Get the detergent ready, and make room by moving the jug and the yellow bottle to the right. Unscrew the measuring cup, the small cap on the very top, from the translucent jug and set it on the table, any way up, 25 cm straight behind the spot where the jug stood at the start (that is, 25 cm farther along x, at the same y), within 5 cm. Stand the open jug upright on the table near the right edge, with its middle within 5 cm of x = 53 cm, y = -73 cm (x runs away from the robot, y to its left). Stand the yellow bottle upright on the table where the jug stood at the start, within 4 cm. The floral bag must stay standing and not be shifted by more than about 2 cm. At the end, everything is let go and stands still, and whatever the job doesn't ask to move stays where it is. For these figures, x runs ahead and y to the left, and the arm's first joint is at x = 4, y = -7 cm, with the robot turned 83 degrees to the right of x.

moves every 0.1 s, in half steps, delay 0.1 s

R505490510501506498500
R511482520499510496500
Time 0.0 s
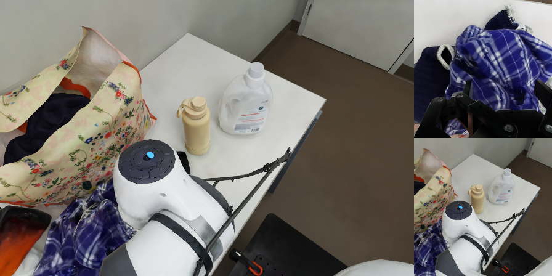C558 R470657279482598491451483415089e576556219

R523462542500520494500
R533442562499530489500
R548420583501540484500
R556406598501546482500
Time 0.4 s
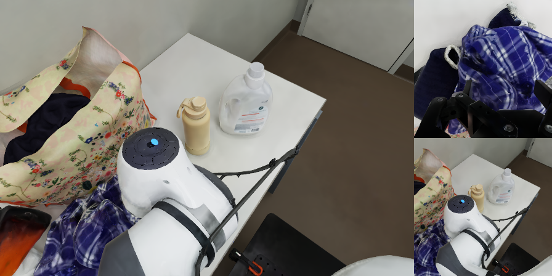C558 R472653284483598492443484420089e575556218

R560404606502550480500
R561406608502554480500
R556426605502552480500
R552444599502548480500
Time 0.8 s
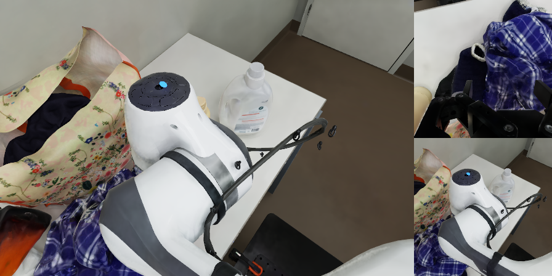C558 R480640298488599497424489436089e572556216

R542462582501540482500
R540476581501540484500
R544482584501542484500
R541486573500538485500
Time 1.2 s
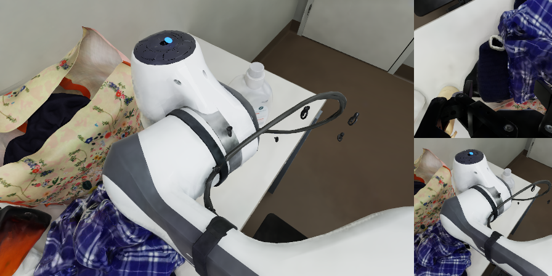C558 R487634311494600501412495453089e568554218

R543488578503540484500
R547488581503542484500
R541488571502536486500
R544488576504538487500
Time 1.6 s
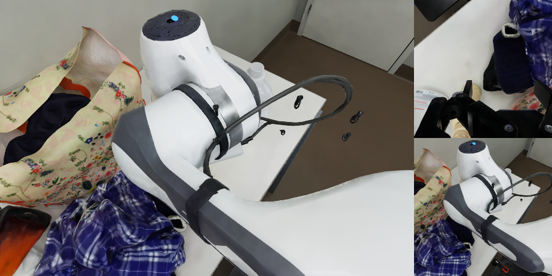C558 R492634322499600503405500470089e563553222

R547488581505542485500
R541490573504536487500
R541490577506538487500
R544490582506542487500
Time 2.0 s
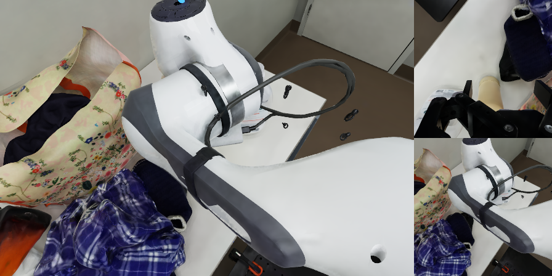C558 R498633332504600506401505488089e559552226

R540490575506538487500
R543490580508538488500
R544490584510540488500
R540490577509536490500
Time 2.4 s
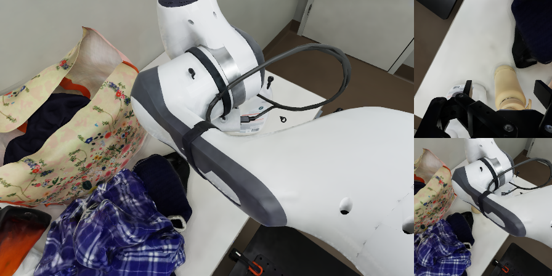C558 R504633342509599508401509506089e555552231

R540490581509538490500
R542490588511542491500
R536490580511536491500
R539490585513538491500
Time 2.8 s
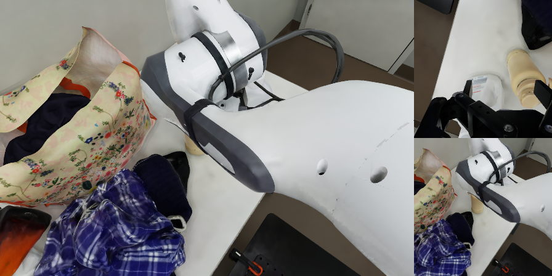C558 R510633352514598510404511525089e552552237

R542490590513540491500
R536490582512536493500
R538492589515538492500
R541492594517540493500
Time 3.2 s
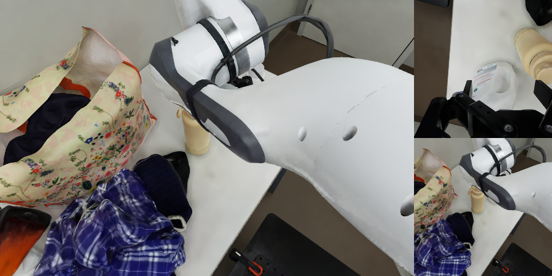C558 R516632363519597512410512542089e549553243

R535492584515534492500
R538492589516536494500
R541492594519538493500
R537490586516534494500
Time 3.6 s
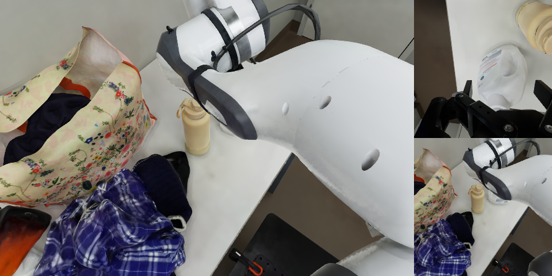C558 R522632373524596515419511558089e546555250

R538492589518536495500
R536492588518536495500
R535490584518534495500
R525492564514524496500
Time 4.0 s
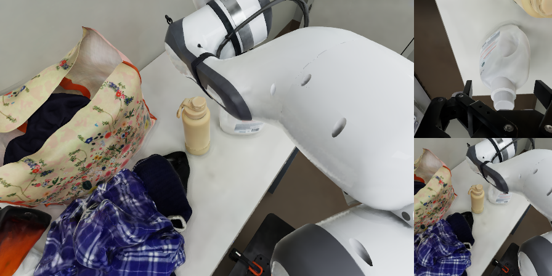C558 R527632383528594517430508571089e544557257

R521492556512520495500
R520490552512518495500
R520488550512518495500
R520490546511516497500
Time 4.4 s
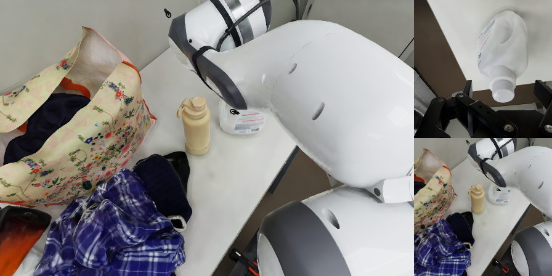C558 R530632390531593519438505578089e542559261

R517490541509514497500
R514492531507510496500
R512492531507510496500
R512492529507510496500
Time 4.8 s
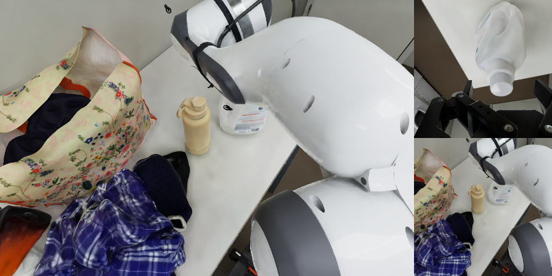C558 R532632393532593519442503582089e541560264

R514492531507510496500
R515492532507510496500
R513492527507508498500
R510492522505506497500
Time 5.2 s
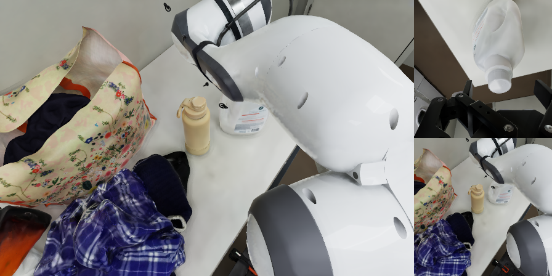C558 R533632396533592520445502584089e540561266

R507492517505504497500
R506490514505504497500
R506492514505504497500
R506492514
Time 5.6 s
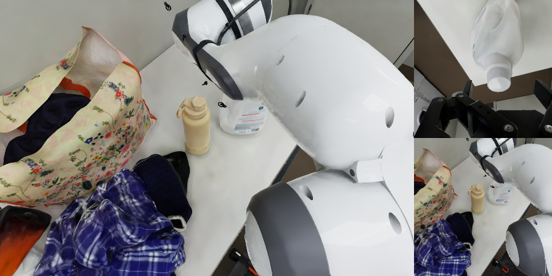C558 R533631396534592520446501584089e540561266

R505494512
R503496509
R503498505
hold
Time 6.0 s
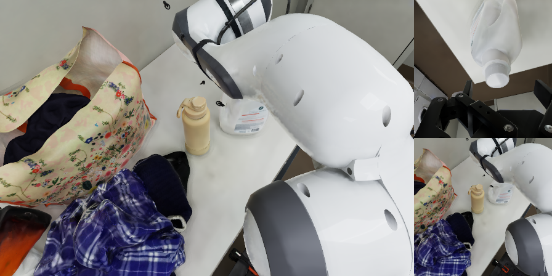C558 R534631398535591521447500585089e540562267

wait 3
R508508502
R515516507
R524532509500500500482
R531546514498498499482
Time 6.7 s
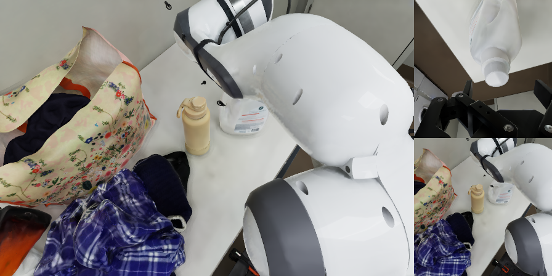C558 R535631399535591522448500585087e540562268

R530556511498498501485
R527558508498498501495
R520550504
R513540498
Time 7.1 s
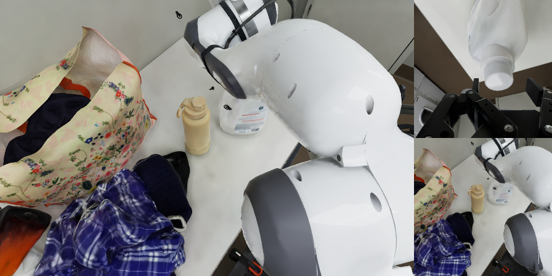C558 R540638402536591522449500586071e540564270

R506526493498496501460
R501514490498496501460
R499508489498496501460
R499504489498496501460
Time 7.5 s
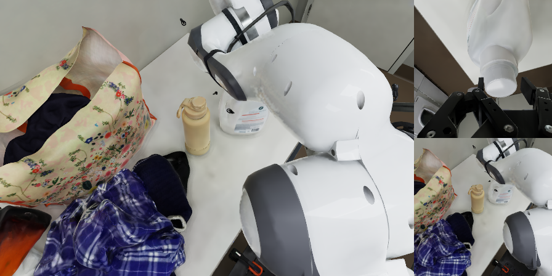C558 R541642403536591521449500586053e540564272

R499504489498496501460
R497504489498496501460
R497504489498496501460
R497504489498496501460
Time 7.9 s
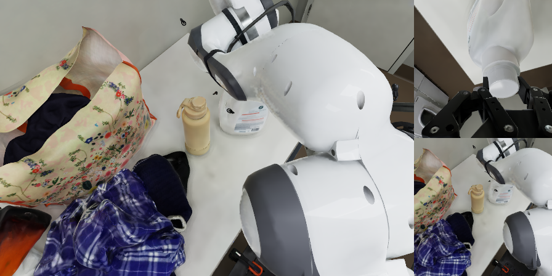C558 R541642403536591521449500586045e540564272

R499504489
R499504489
R498504491
R498504493
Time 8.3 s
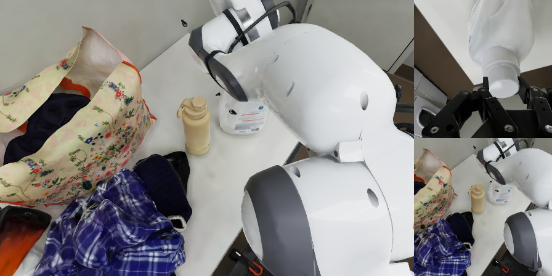C558 R541642402536591522447500585045e540564271

R497496495
R497490497
R497478497
R497466497
R497460497
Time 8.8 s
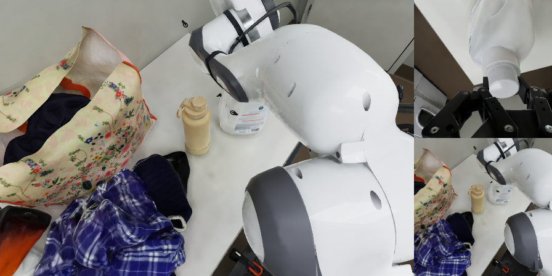C558 R541642402535591522447500585045e540564270

R499452498
R499454498
R498458499
R498462501
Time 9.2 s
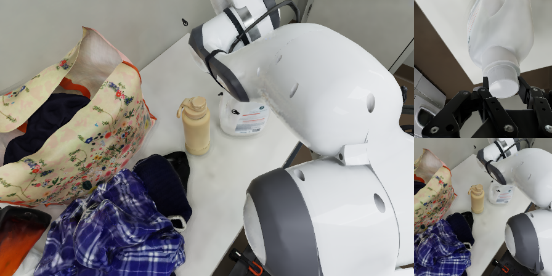C558 R541640402535591522446501584045e540563270

R498466501
R498468501
R497472503
R499480504
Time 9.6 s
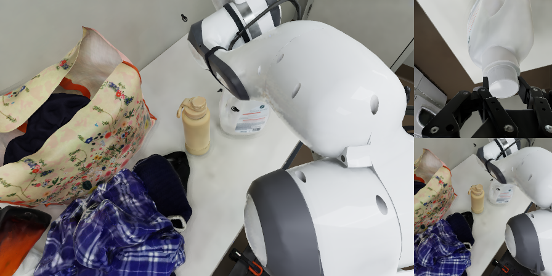C558 R541638401535591521447501585045e540563270

R501490504
hold
R501504502
R501506502
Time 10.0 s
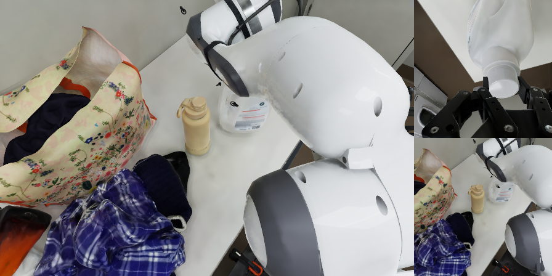C558 R541635401535591521447501585045e540563270

R501506502
R501506502
R501506502
R499504502
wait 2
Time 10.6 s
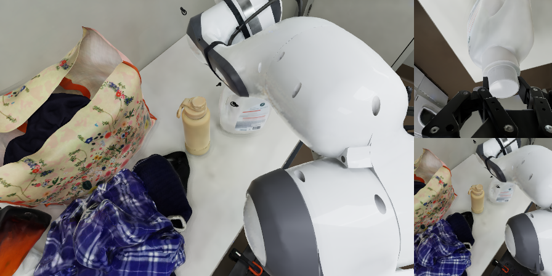C558 R541636401535591521447501585045e540563270

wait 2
R511498512
R521500521
R541500537
R555500554
R568502566
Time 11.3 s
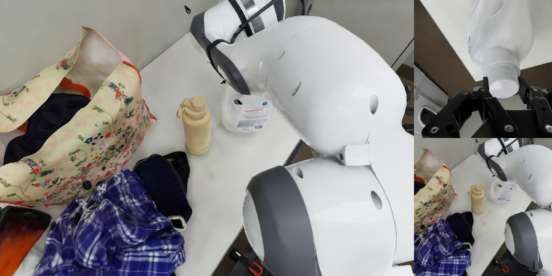C558 R544636403535591520447501585045e540564271

R575502577
R569504575
R568504579
R568504581
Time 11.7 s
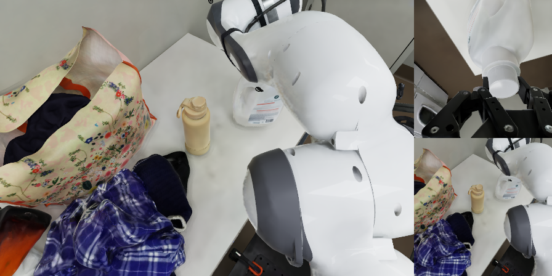C558 R555636411535591520448502585045e541568278

R568502579
R572502580
R575504577
R567504568
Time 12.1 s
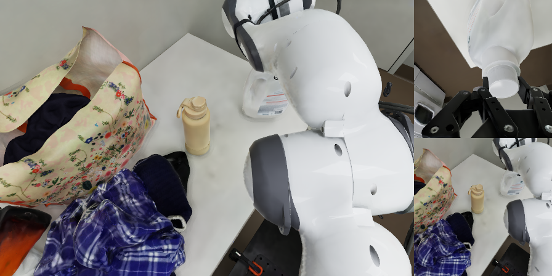C558 R565636421535591521447500585045e543575286

R561508562
R551510553
R544510547
R531508535
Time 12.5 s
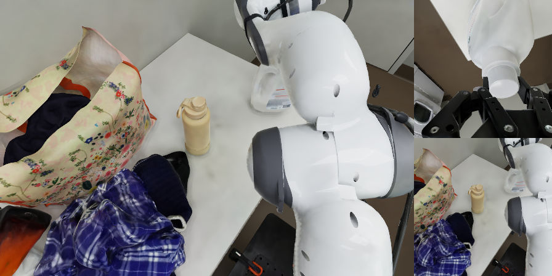C558 R573638428535591521447501585045e546583293

R527510527
R523514521
R522514517
R519512512
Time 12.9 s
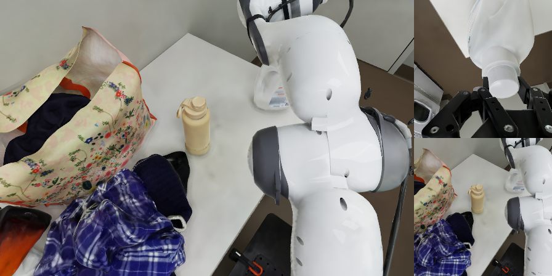C558 R576639432535591522446501584045e547588297

R519514508
R516514503
R514514502
R512514502
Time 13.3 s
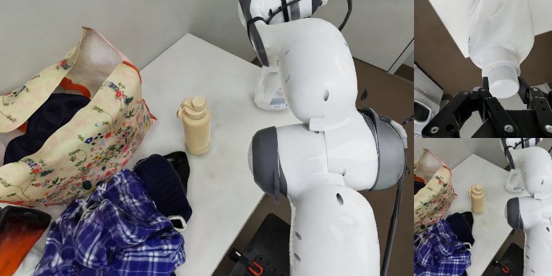C558 R577641433536591521446501584045e547590299

R512514502
R512514502
R512514502
R512514502
R512514502
R510514501
R506514502
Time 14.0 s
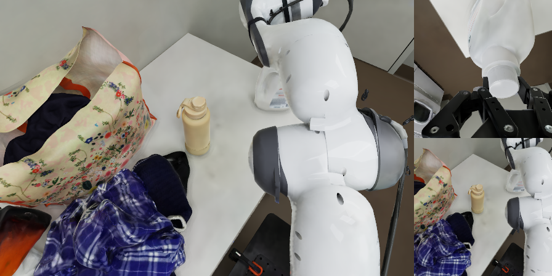C558 R578642433536591521447501585045e548590299

R504514501
R504514501
R502514499
R502514499
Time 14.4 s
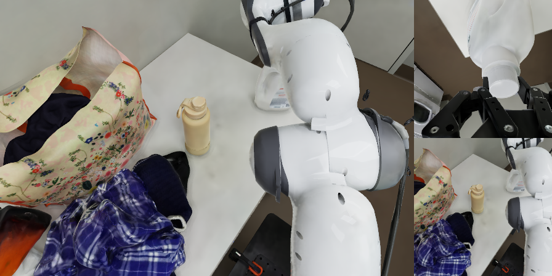C558 R578642433535591521447501585045e548590299

R502514499
R500514500499492502490
R500514500499484502490
R501514498499470502490
R499514496499460502490
R497514491499452504490
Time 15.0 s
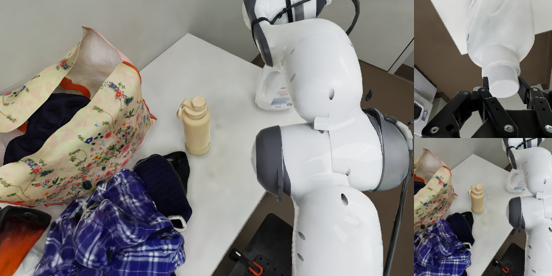C558 R579642435534591525440501580045e549589298

R492516485497448503490
R487516481497446503490
R485516479497446503490
R485516479497446503490
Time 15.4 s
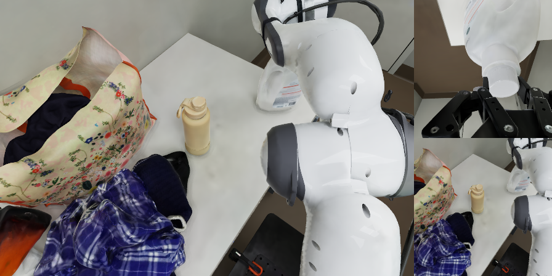C558 R580641437527590533421501562045e552584295

R486516477497446503490
R488516478495446503490
R488516478496446501490
R490516478496446501490
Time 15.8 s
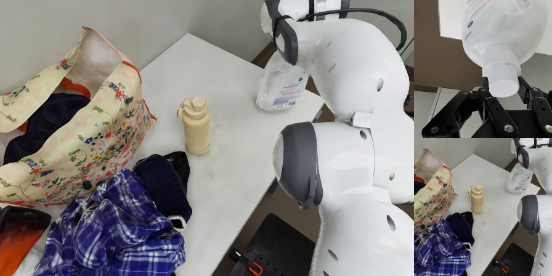C558 R579642437516591539408500539045e555580292

R490516478496446501490
R492516479496444499490
R492516479498444499490
R491516481498444499490
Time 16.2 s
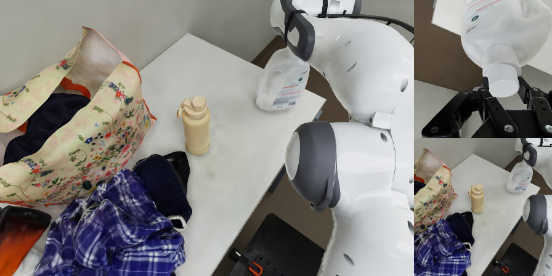C558 R578642437505591542401500512045e559579290

R491516481496446499490
R491516481496446499490
R491516481494444498490
R493516481494444498490
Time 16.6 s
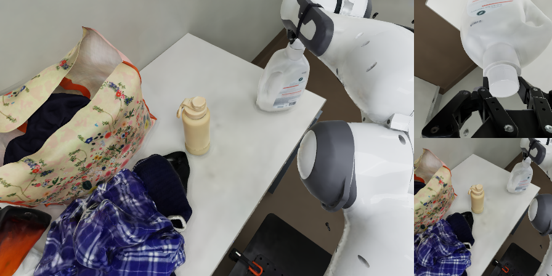C558 R578641436494590543401500486045e563579290

R494516484494444498490
R495514490494444498490
R493512494494442498490
R492510498496442499490
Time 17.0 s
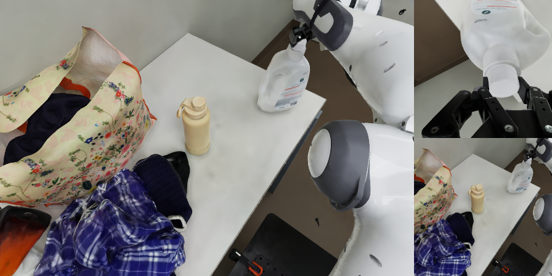C558 R578642434483591539408500460045e567580290

R492508500496442499490
R493496502496458499490
R493486504496474499490
R492466506498486499490
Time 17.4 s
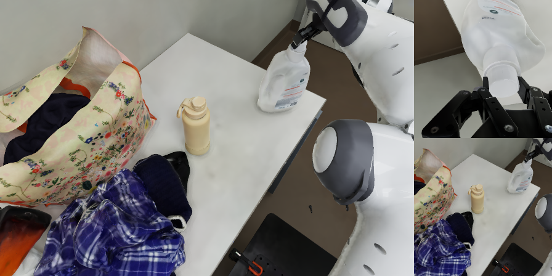C558 R578642433475591533420500440045e570585293

R491446503498492499490
R491440502498494499490
R492444500
R492464500
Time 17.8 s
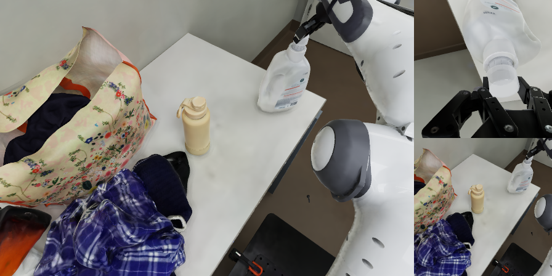C558 R578635434473591533422500437045e571587294

R491482502
R489496501
R490500499
R490500499
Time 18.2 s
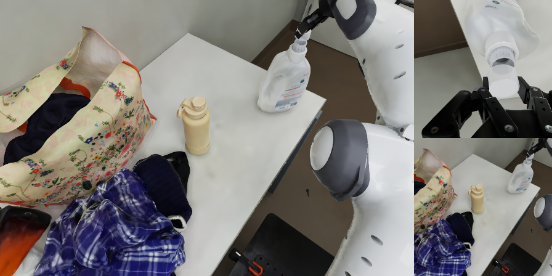C558 R578632434473590533423500436045e571588295

R490496497
R492494498
R499496498
hold
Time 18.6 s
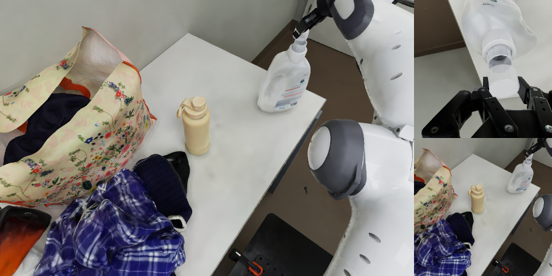C558 R576632434472591532424499435045e570589296

R507502498
R507504498
R504504499
hold
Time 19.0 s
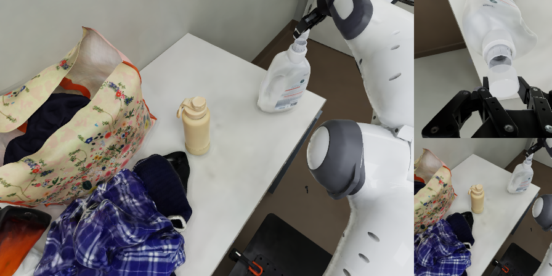C558 R576632434473591531424500435045e570590296

hold
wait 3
R485498500500498500490
R468498501502496501490
R441502503501492502490
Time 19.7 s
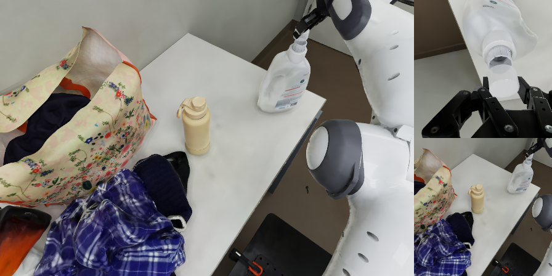C558 R576632434473591531424500436045e570590296

R419504505501488504490
R432506503501490504490
R426512503503490505490
R422518504502488507490
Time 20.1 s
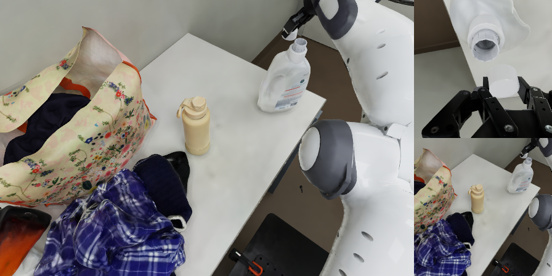C558 R566632435472591530427499432045e567590297

R411522504504486507490
R403526508506486508490
R401532510508486509490
R401536510508484509490
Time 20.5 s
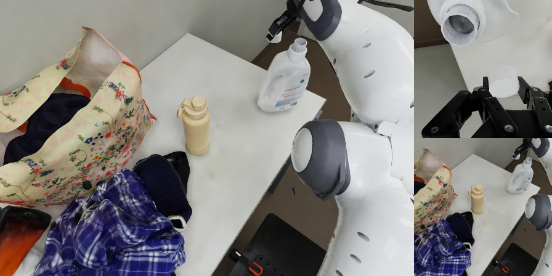C558 R554636435469591527431498428045e564590298

R427528505508488509490
R429528506508486509490
R425530507510486509490
R414534508509484511490
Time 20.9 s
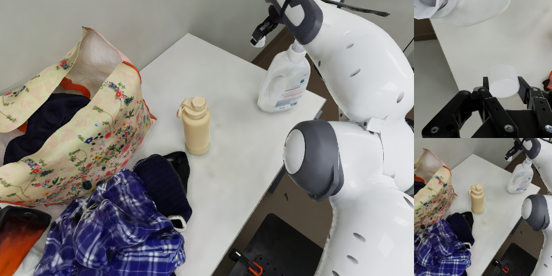C558 R542641436466590526434497425045e561590298

R427528507509486511490
R422530508509486511490
R420530509509486511490
R412534509509484511490
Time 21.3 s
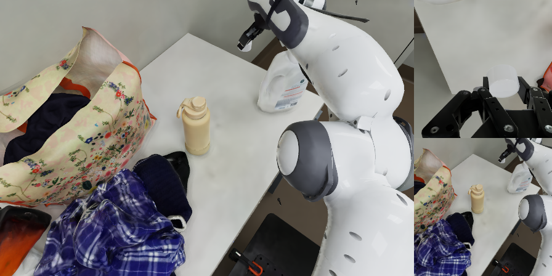C558 R532646437463589525438497421045e558591299

R426526509510486509490
R424530509509486511490
R422534510509486511490
R416540510511484512490
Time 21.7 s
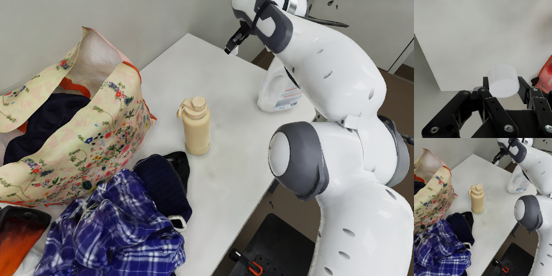C558 R521651437460588524443497418045e555593301

R434530509509488511490
R436540510509488511490
R438548511509488511490
R436554512511486514490
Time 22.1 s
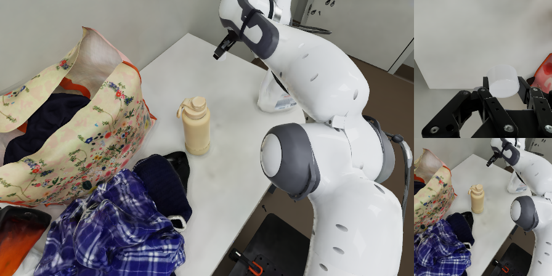C558 R511657438457587523447497415045e553596303

R438568513511486514490
R442576512511486514490
R448582514511486512490
R463556512509490511490
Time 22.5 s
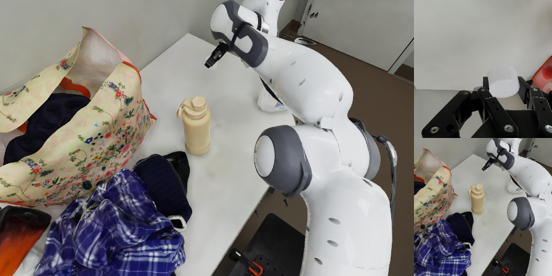C558 R504668438454586522452497412045e551601305

R467556513511492512490
R466556515511490512490
R464568514511490512490
R469556514511492512490
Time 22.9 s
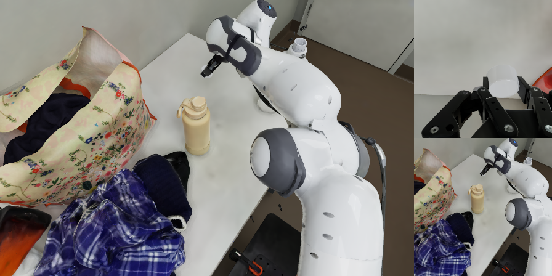C558 R500679438452585521456497410045e550607307

R468560517511492512490
R467564519511492512490
R467566519511492514490
R466568521511492514490
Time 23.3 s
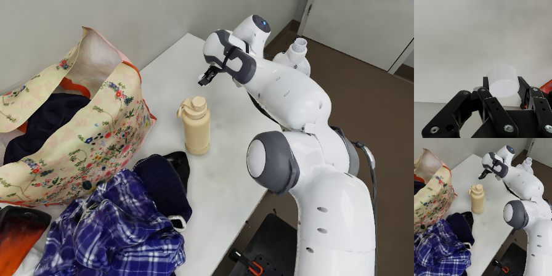C558 R497691438450584520459497409045e549613309

R471560520511494512490
R477548522511496512490
R479534523511496512490
R481524521511496512490
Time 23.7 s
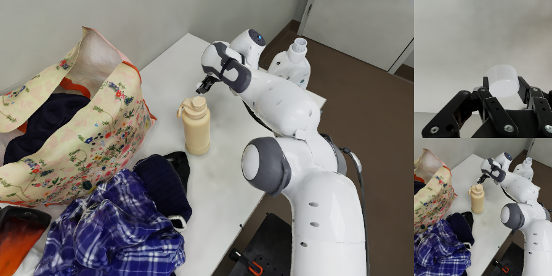C558 R494702438448583519462497408045e548621310

R483516520512498510490
R486512519510498509490
R487508517510500509490
R487504517508500509490
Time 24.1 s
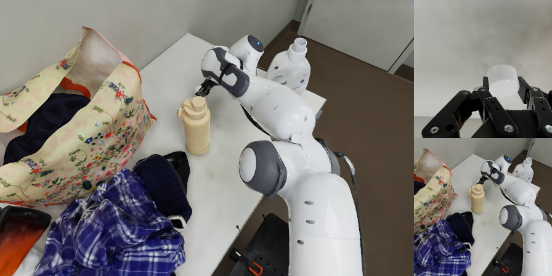C558 R493706439447583519463498407045e547625311

R487506515508500509490
R487508515508500509490
R490504514508498509490
R490500514508498509530
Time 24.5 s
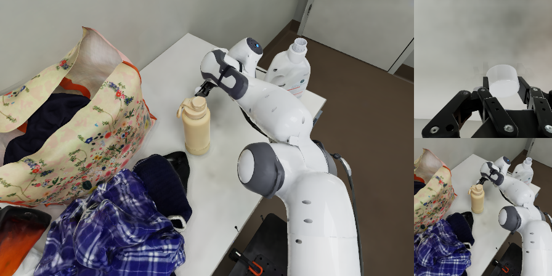C558 R493708439447583519463498407045e546627311

R492494514508500509530
R490494512508500509530
R490492512508498509521
R490492512508498509512
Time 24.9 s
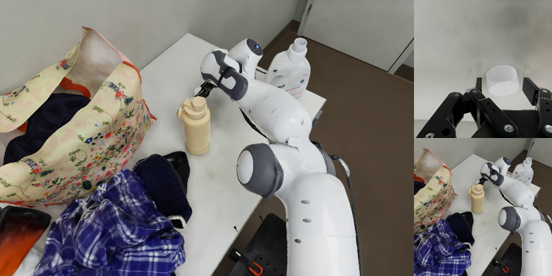C558 R493709440447582520463498407067e546629311

R493494510507500506500
R496496507505500506500
hold
hold
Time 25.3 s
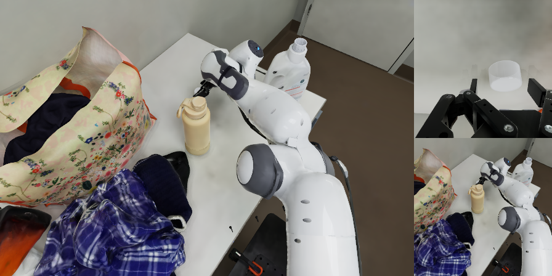C558 R491708441444580522463500407075e546629311

hold
hold
hold
hold
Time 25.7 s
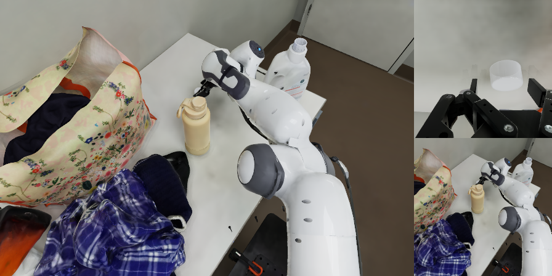C558 R492708441444579522463500407075e546629311

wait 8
R503488497
R507476496
R510448488499500498500
R514422481
R515388465496500493514
R515366450493500489514
R510354432490502484511
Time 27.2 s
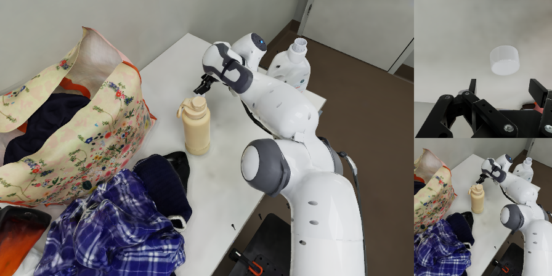C558 R492698441444579523464502407082e548621310

R509350415485504479500
R511354401483504474500
R516360392481504471500
R522366385481504467500
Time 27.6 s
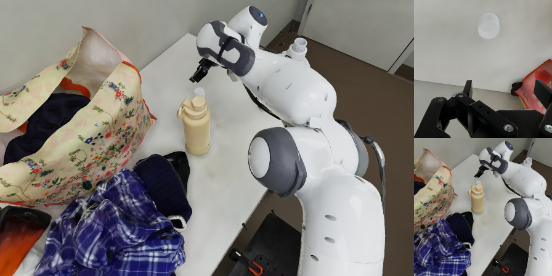C558 R489675434447582521465502406089e548601304

R525372382482504463500
R527380375482506461500
R529384371483506459500
R531398361481506459500
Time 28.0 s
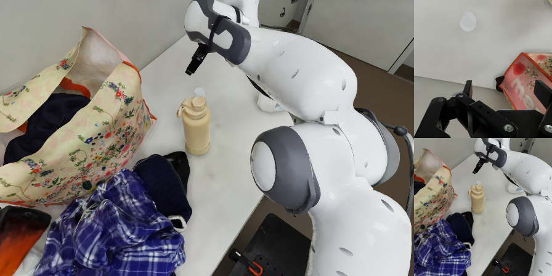C558 R488655421458589516466501406089e546584294

R533410355482508457500
R533436362484508457500
R533458370485508460500
R533474385488508463500
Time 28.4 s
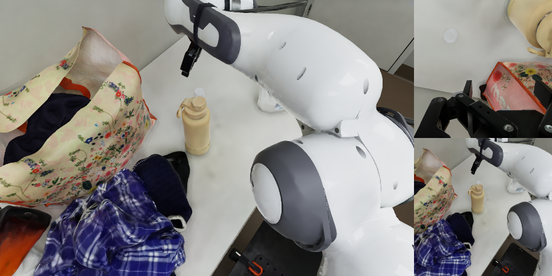C558 R489641402473596508467499406089e544572282

R534486416492508470500
R532492428494508473500
R532496435493508475500
R531498438492508477500
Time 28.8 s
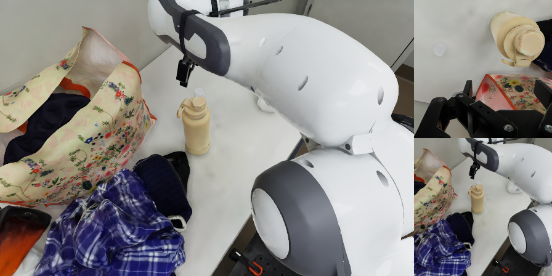C558 R489640390484599504467499406089e542566275

R527494445494508477500
R526492454496508480500
R525490466499508483500
R525490472498508485500
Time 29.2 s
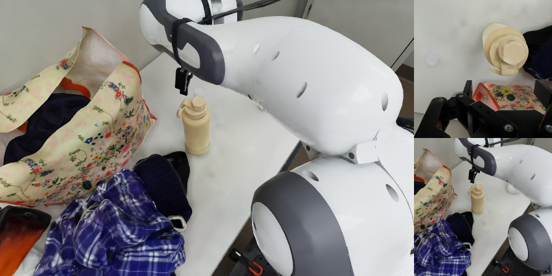C558 R490641384491600501467498406089e542564272

R525490472498508485500
R525490472498508485500
R523488471498508485500
R523488471498508485500
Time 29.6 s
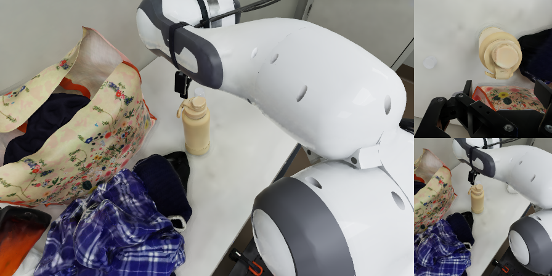C558 R490641381493600500467498406089e541563270

R522488475500508485500
R522488482502508488500
R523488486502508488500
R524486490501508490500
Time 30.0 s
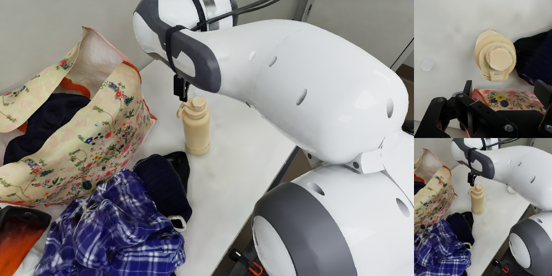C558 R490641378495600499467497406089e541562269

R523486494501508490500
R521488494501508490500
R516488494500506492500
R510492495502504494500
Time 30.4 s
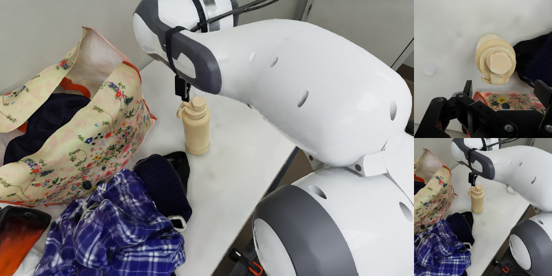C558 R492640378498600499465499406089e541562268

R505496497
hold
hold
hold
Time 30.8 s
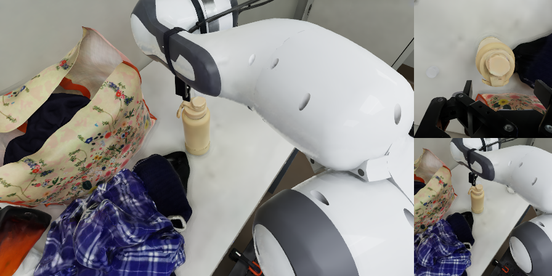C558 R493639377500600500463500407089e541561267

hold
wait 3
R498514501
R498528499
R498554499
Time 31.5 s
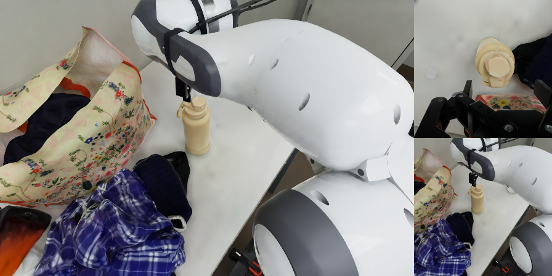C558 R493640377500600500463500407089e541561267

R498574501
R496584505
R495588509
R493580510
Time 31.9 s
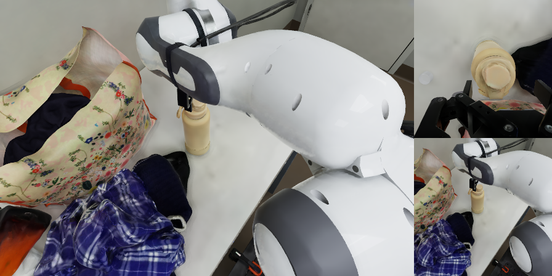C558 R494649375501600498463499407089e541562267

R492572512
R492556514
R493542515
R493526515504502501460
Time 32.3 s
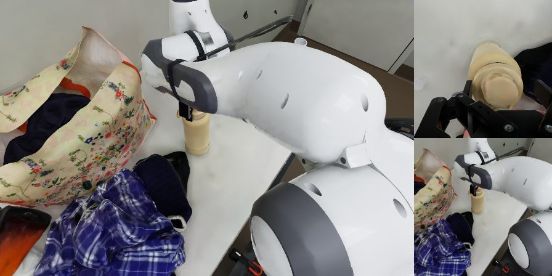C558 R494659375501600498464498407089e541563269

R493514515504502501460
R493508517504502501460
R492508514503500503460
R492508514503500503460
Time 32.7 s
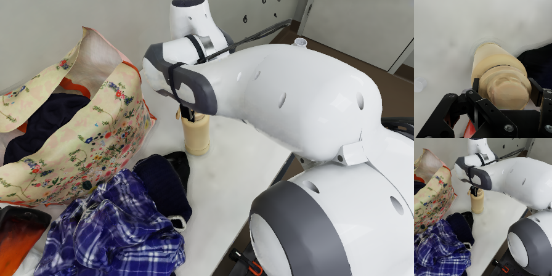C558 R494661375501600498464499407070e541563269

R492508514503500503460
R492508514503500503460
R492508514
R493508510
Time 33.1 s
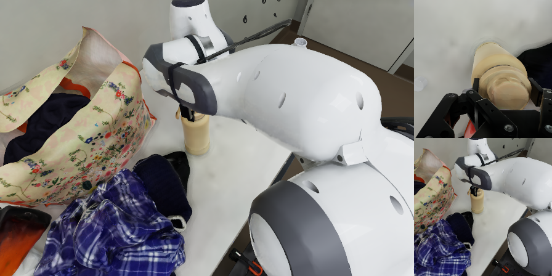C558 R494661375501600499464499407070e541563269

R493508510
R495508509
R496498507
R496490507
R496476507
R496462507
R496452505
R496444505
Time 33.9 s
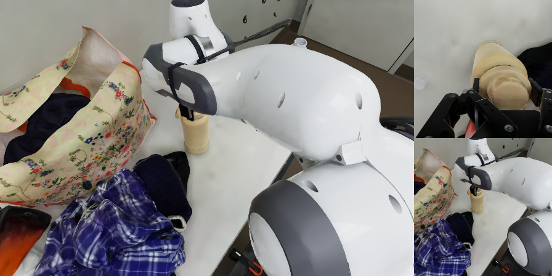C558 R493660376500600500464500407069e541563269

R498448501
R501456496
R503462490
R503464489
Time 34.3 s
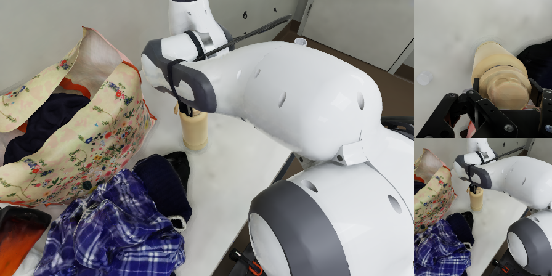C558 R493658378499600502464501407069e541563269

R503466489
R503466489
R503468489
R502476488
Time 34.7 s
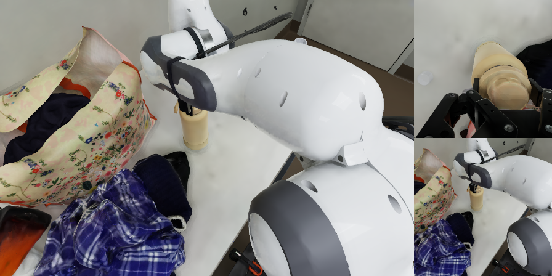C558 R493656378500600501463501407069e541563269

R501486490
R500494492
R500500494
R499504498
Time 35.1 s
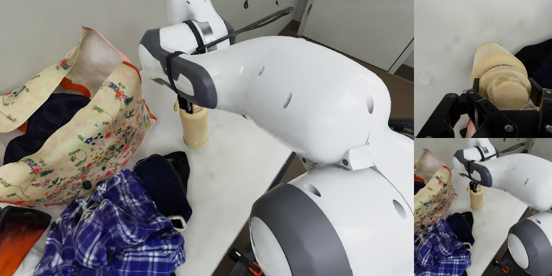C558 R493653377500600500463500407069e541562269

R501504498
R501504498
R501504498
R513504506500502500490
R525504514
R550504528500508500490
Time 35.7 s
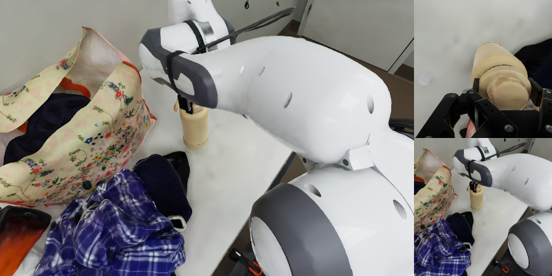C558 R494653377500600500462500407069e541562269

R568504539500512500490
R579504549500514500490
R583502556499516502490
R580502560501514502490
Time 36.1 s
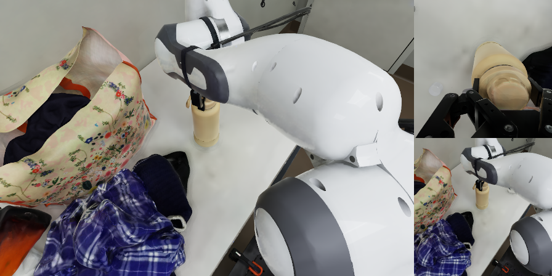C558 R504654381501600500457500410069e542563269

R577504563499514502490
R575504564499514502490
R575506564499516502490
R549506552499510502490
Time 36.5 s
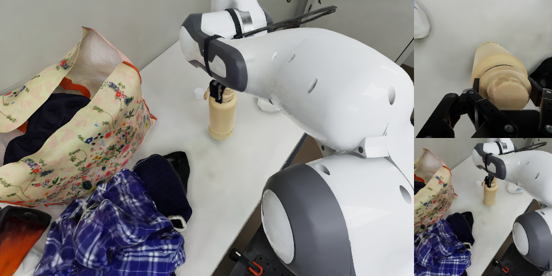C558 R517653387500600500449500414069e545564272

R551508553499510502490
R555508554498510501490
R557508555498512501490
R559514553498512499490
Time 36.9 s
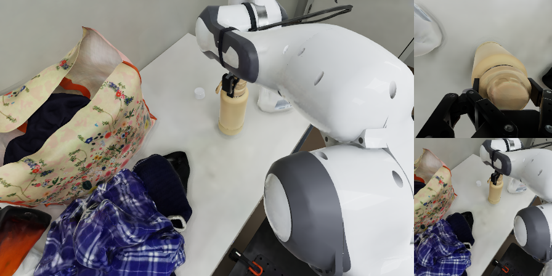C558 R526654393500600500444500417069e547566275

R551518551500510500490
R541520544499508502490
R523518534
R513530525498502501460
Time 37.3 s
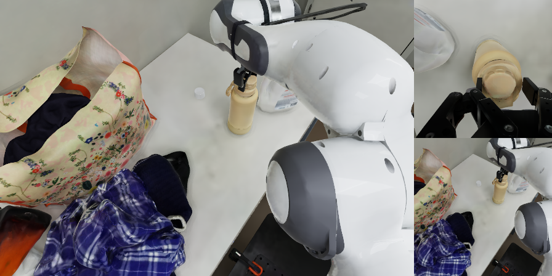C558 R535653398500600501439501421058e548568279

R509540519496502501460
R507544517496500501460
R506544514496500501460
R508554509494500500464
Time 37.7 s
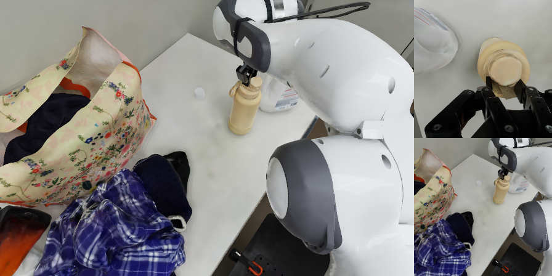C558 R536653400500600502438502421037e548569280

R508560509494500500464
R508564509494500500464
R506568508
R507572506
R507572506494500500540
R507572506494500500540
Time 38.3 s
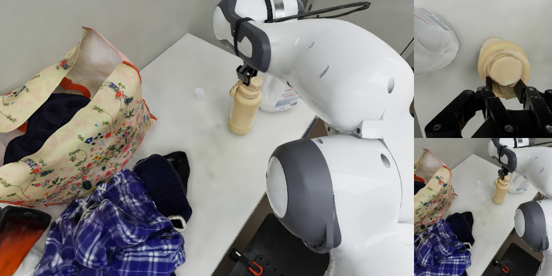C558 R536653401500600502438502421037e548569280

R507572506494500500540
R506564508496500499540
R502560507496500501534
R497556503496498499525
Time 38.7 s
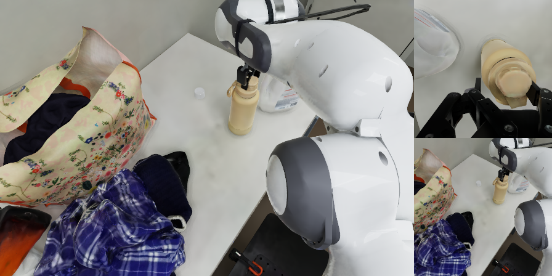C558 R537655401500600502438501422069e549570281

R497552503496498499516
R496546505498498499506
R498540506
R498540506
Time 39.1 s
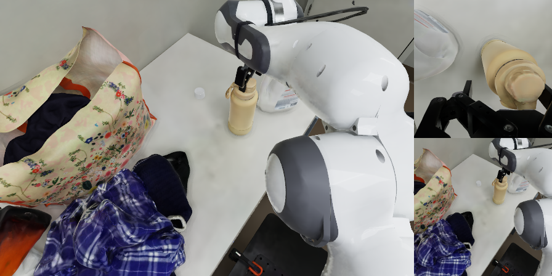C558 R537657401500600501438500422089e548571282

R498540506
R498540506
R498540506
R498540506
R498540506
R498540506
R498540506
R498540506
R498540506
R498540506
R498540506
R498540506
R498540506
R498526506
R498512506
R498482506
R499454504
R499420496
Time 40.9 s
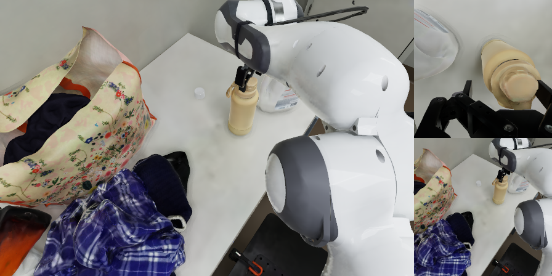C558 R537656401500600501438500422089e549570282

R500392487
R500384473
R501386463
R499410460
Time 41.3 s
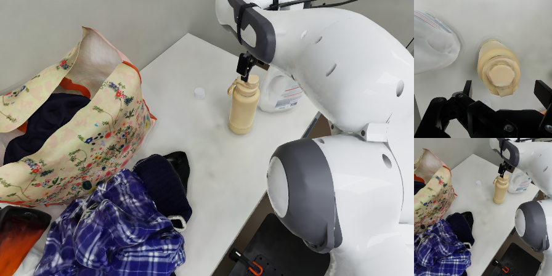C558 R537643399500600500438500422089e549569279

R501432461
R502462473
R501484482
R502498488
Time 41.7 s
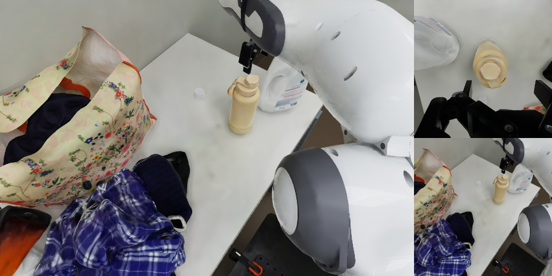C558 R537632395500600501438501421089e549565275

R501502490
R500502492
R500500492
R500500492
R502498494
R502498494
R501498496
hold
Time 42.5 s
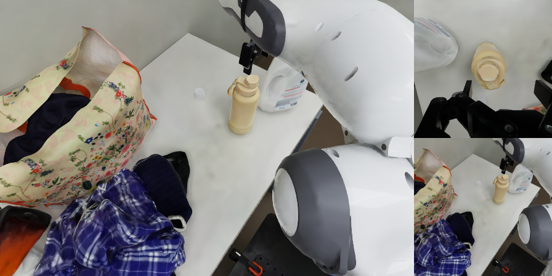C558 R537632394500600500438500421089e549565274

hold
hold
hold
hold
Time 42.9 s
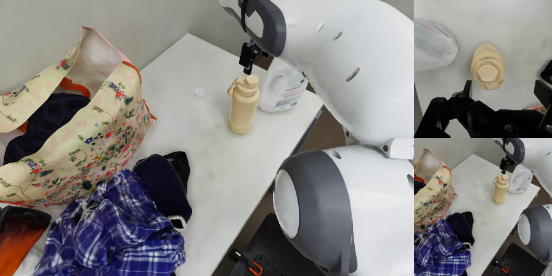C558 R537632394500600500438500421089e549565274

hold
hold
hold
hold
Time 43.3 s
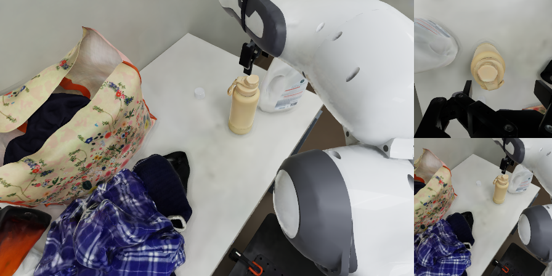C558 R537632394500600500438500421089e549565274

hold
hold
hold
hold
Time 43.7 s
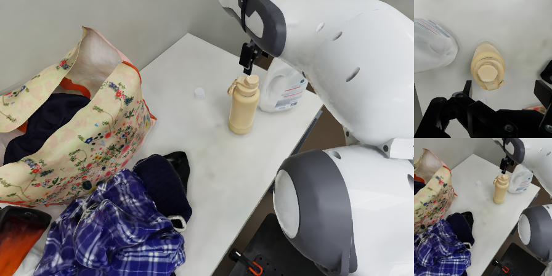C558 R537632394500600500438500421089e549565274

hold
hold
hold
hold
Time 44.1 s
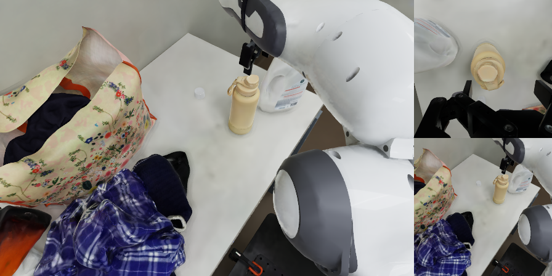C558 R537632394500600500438500421089e549565274

done
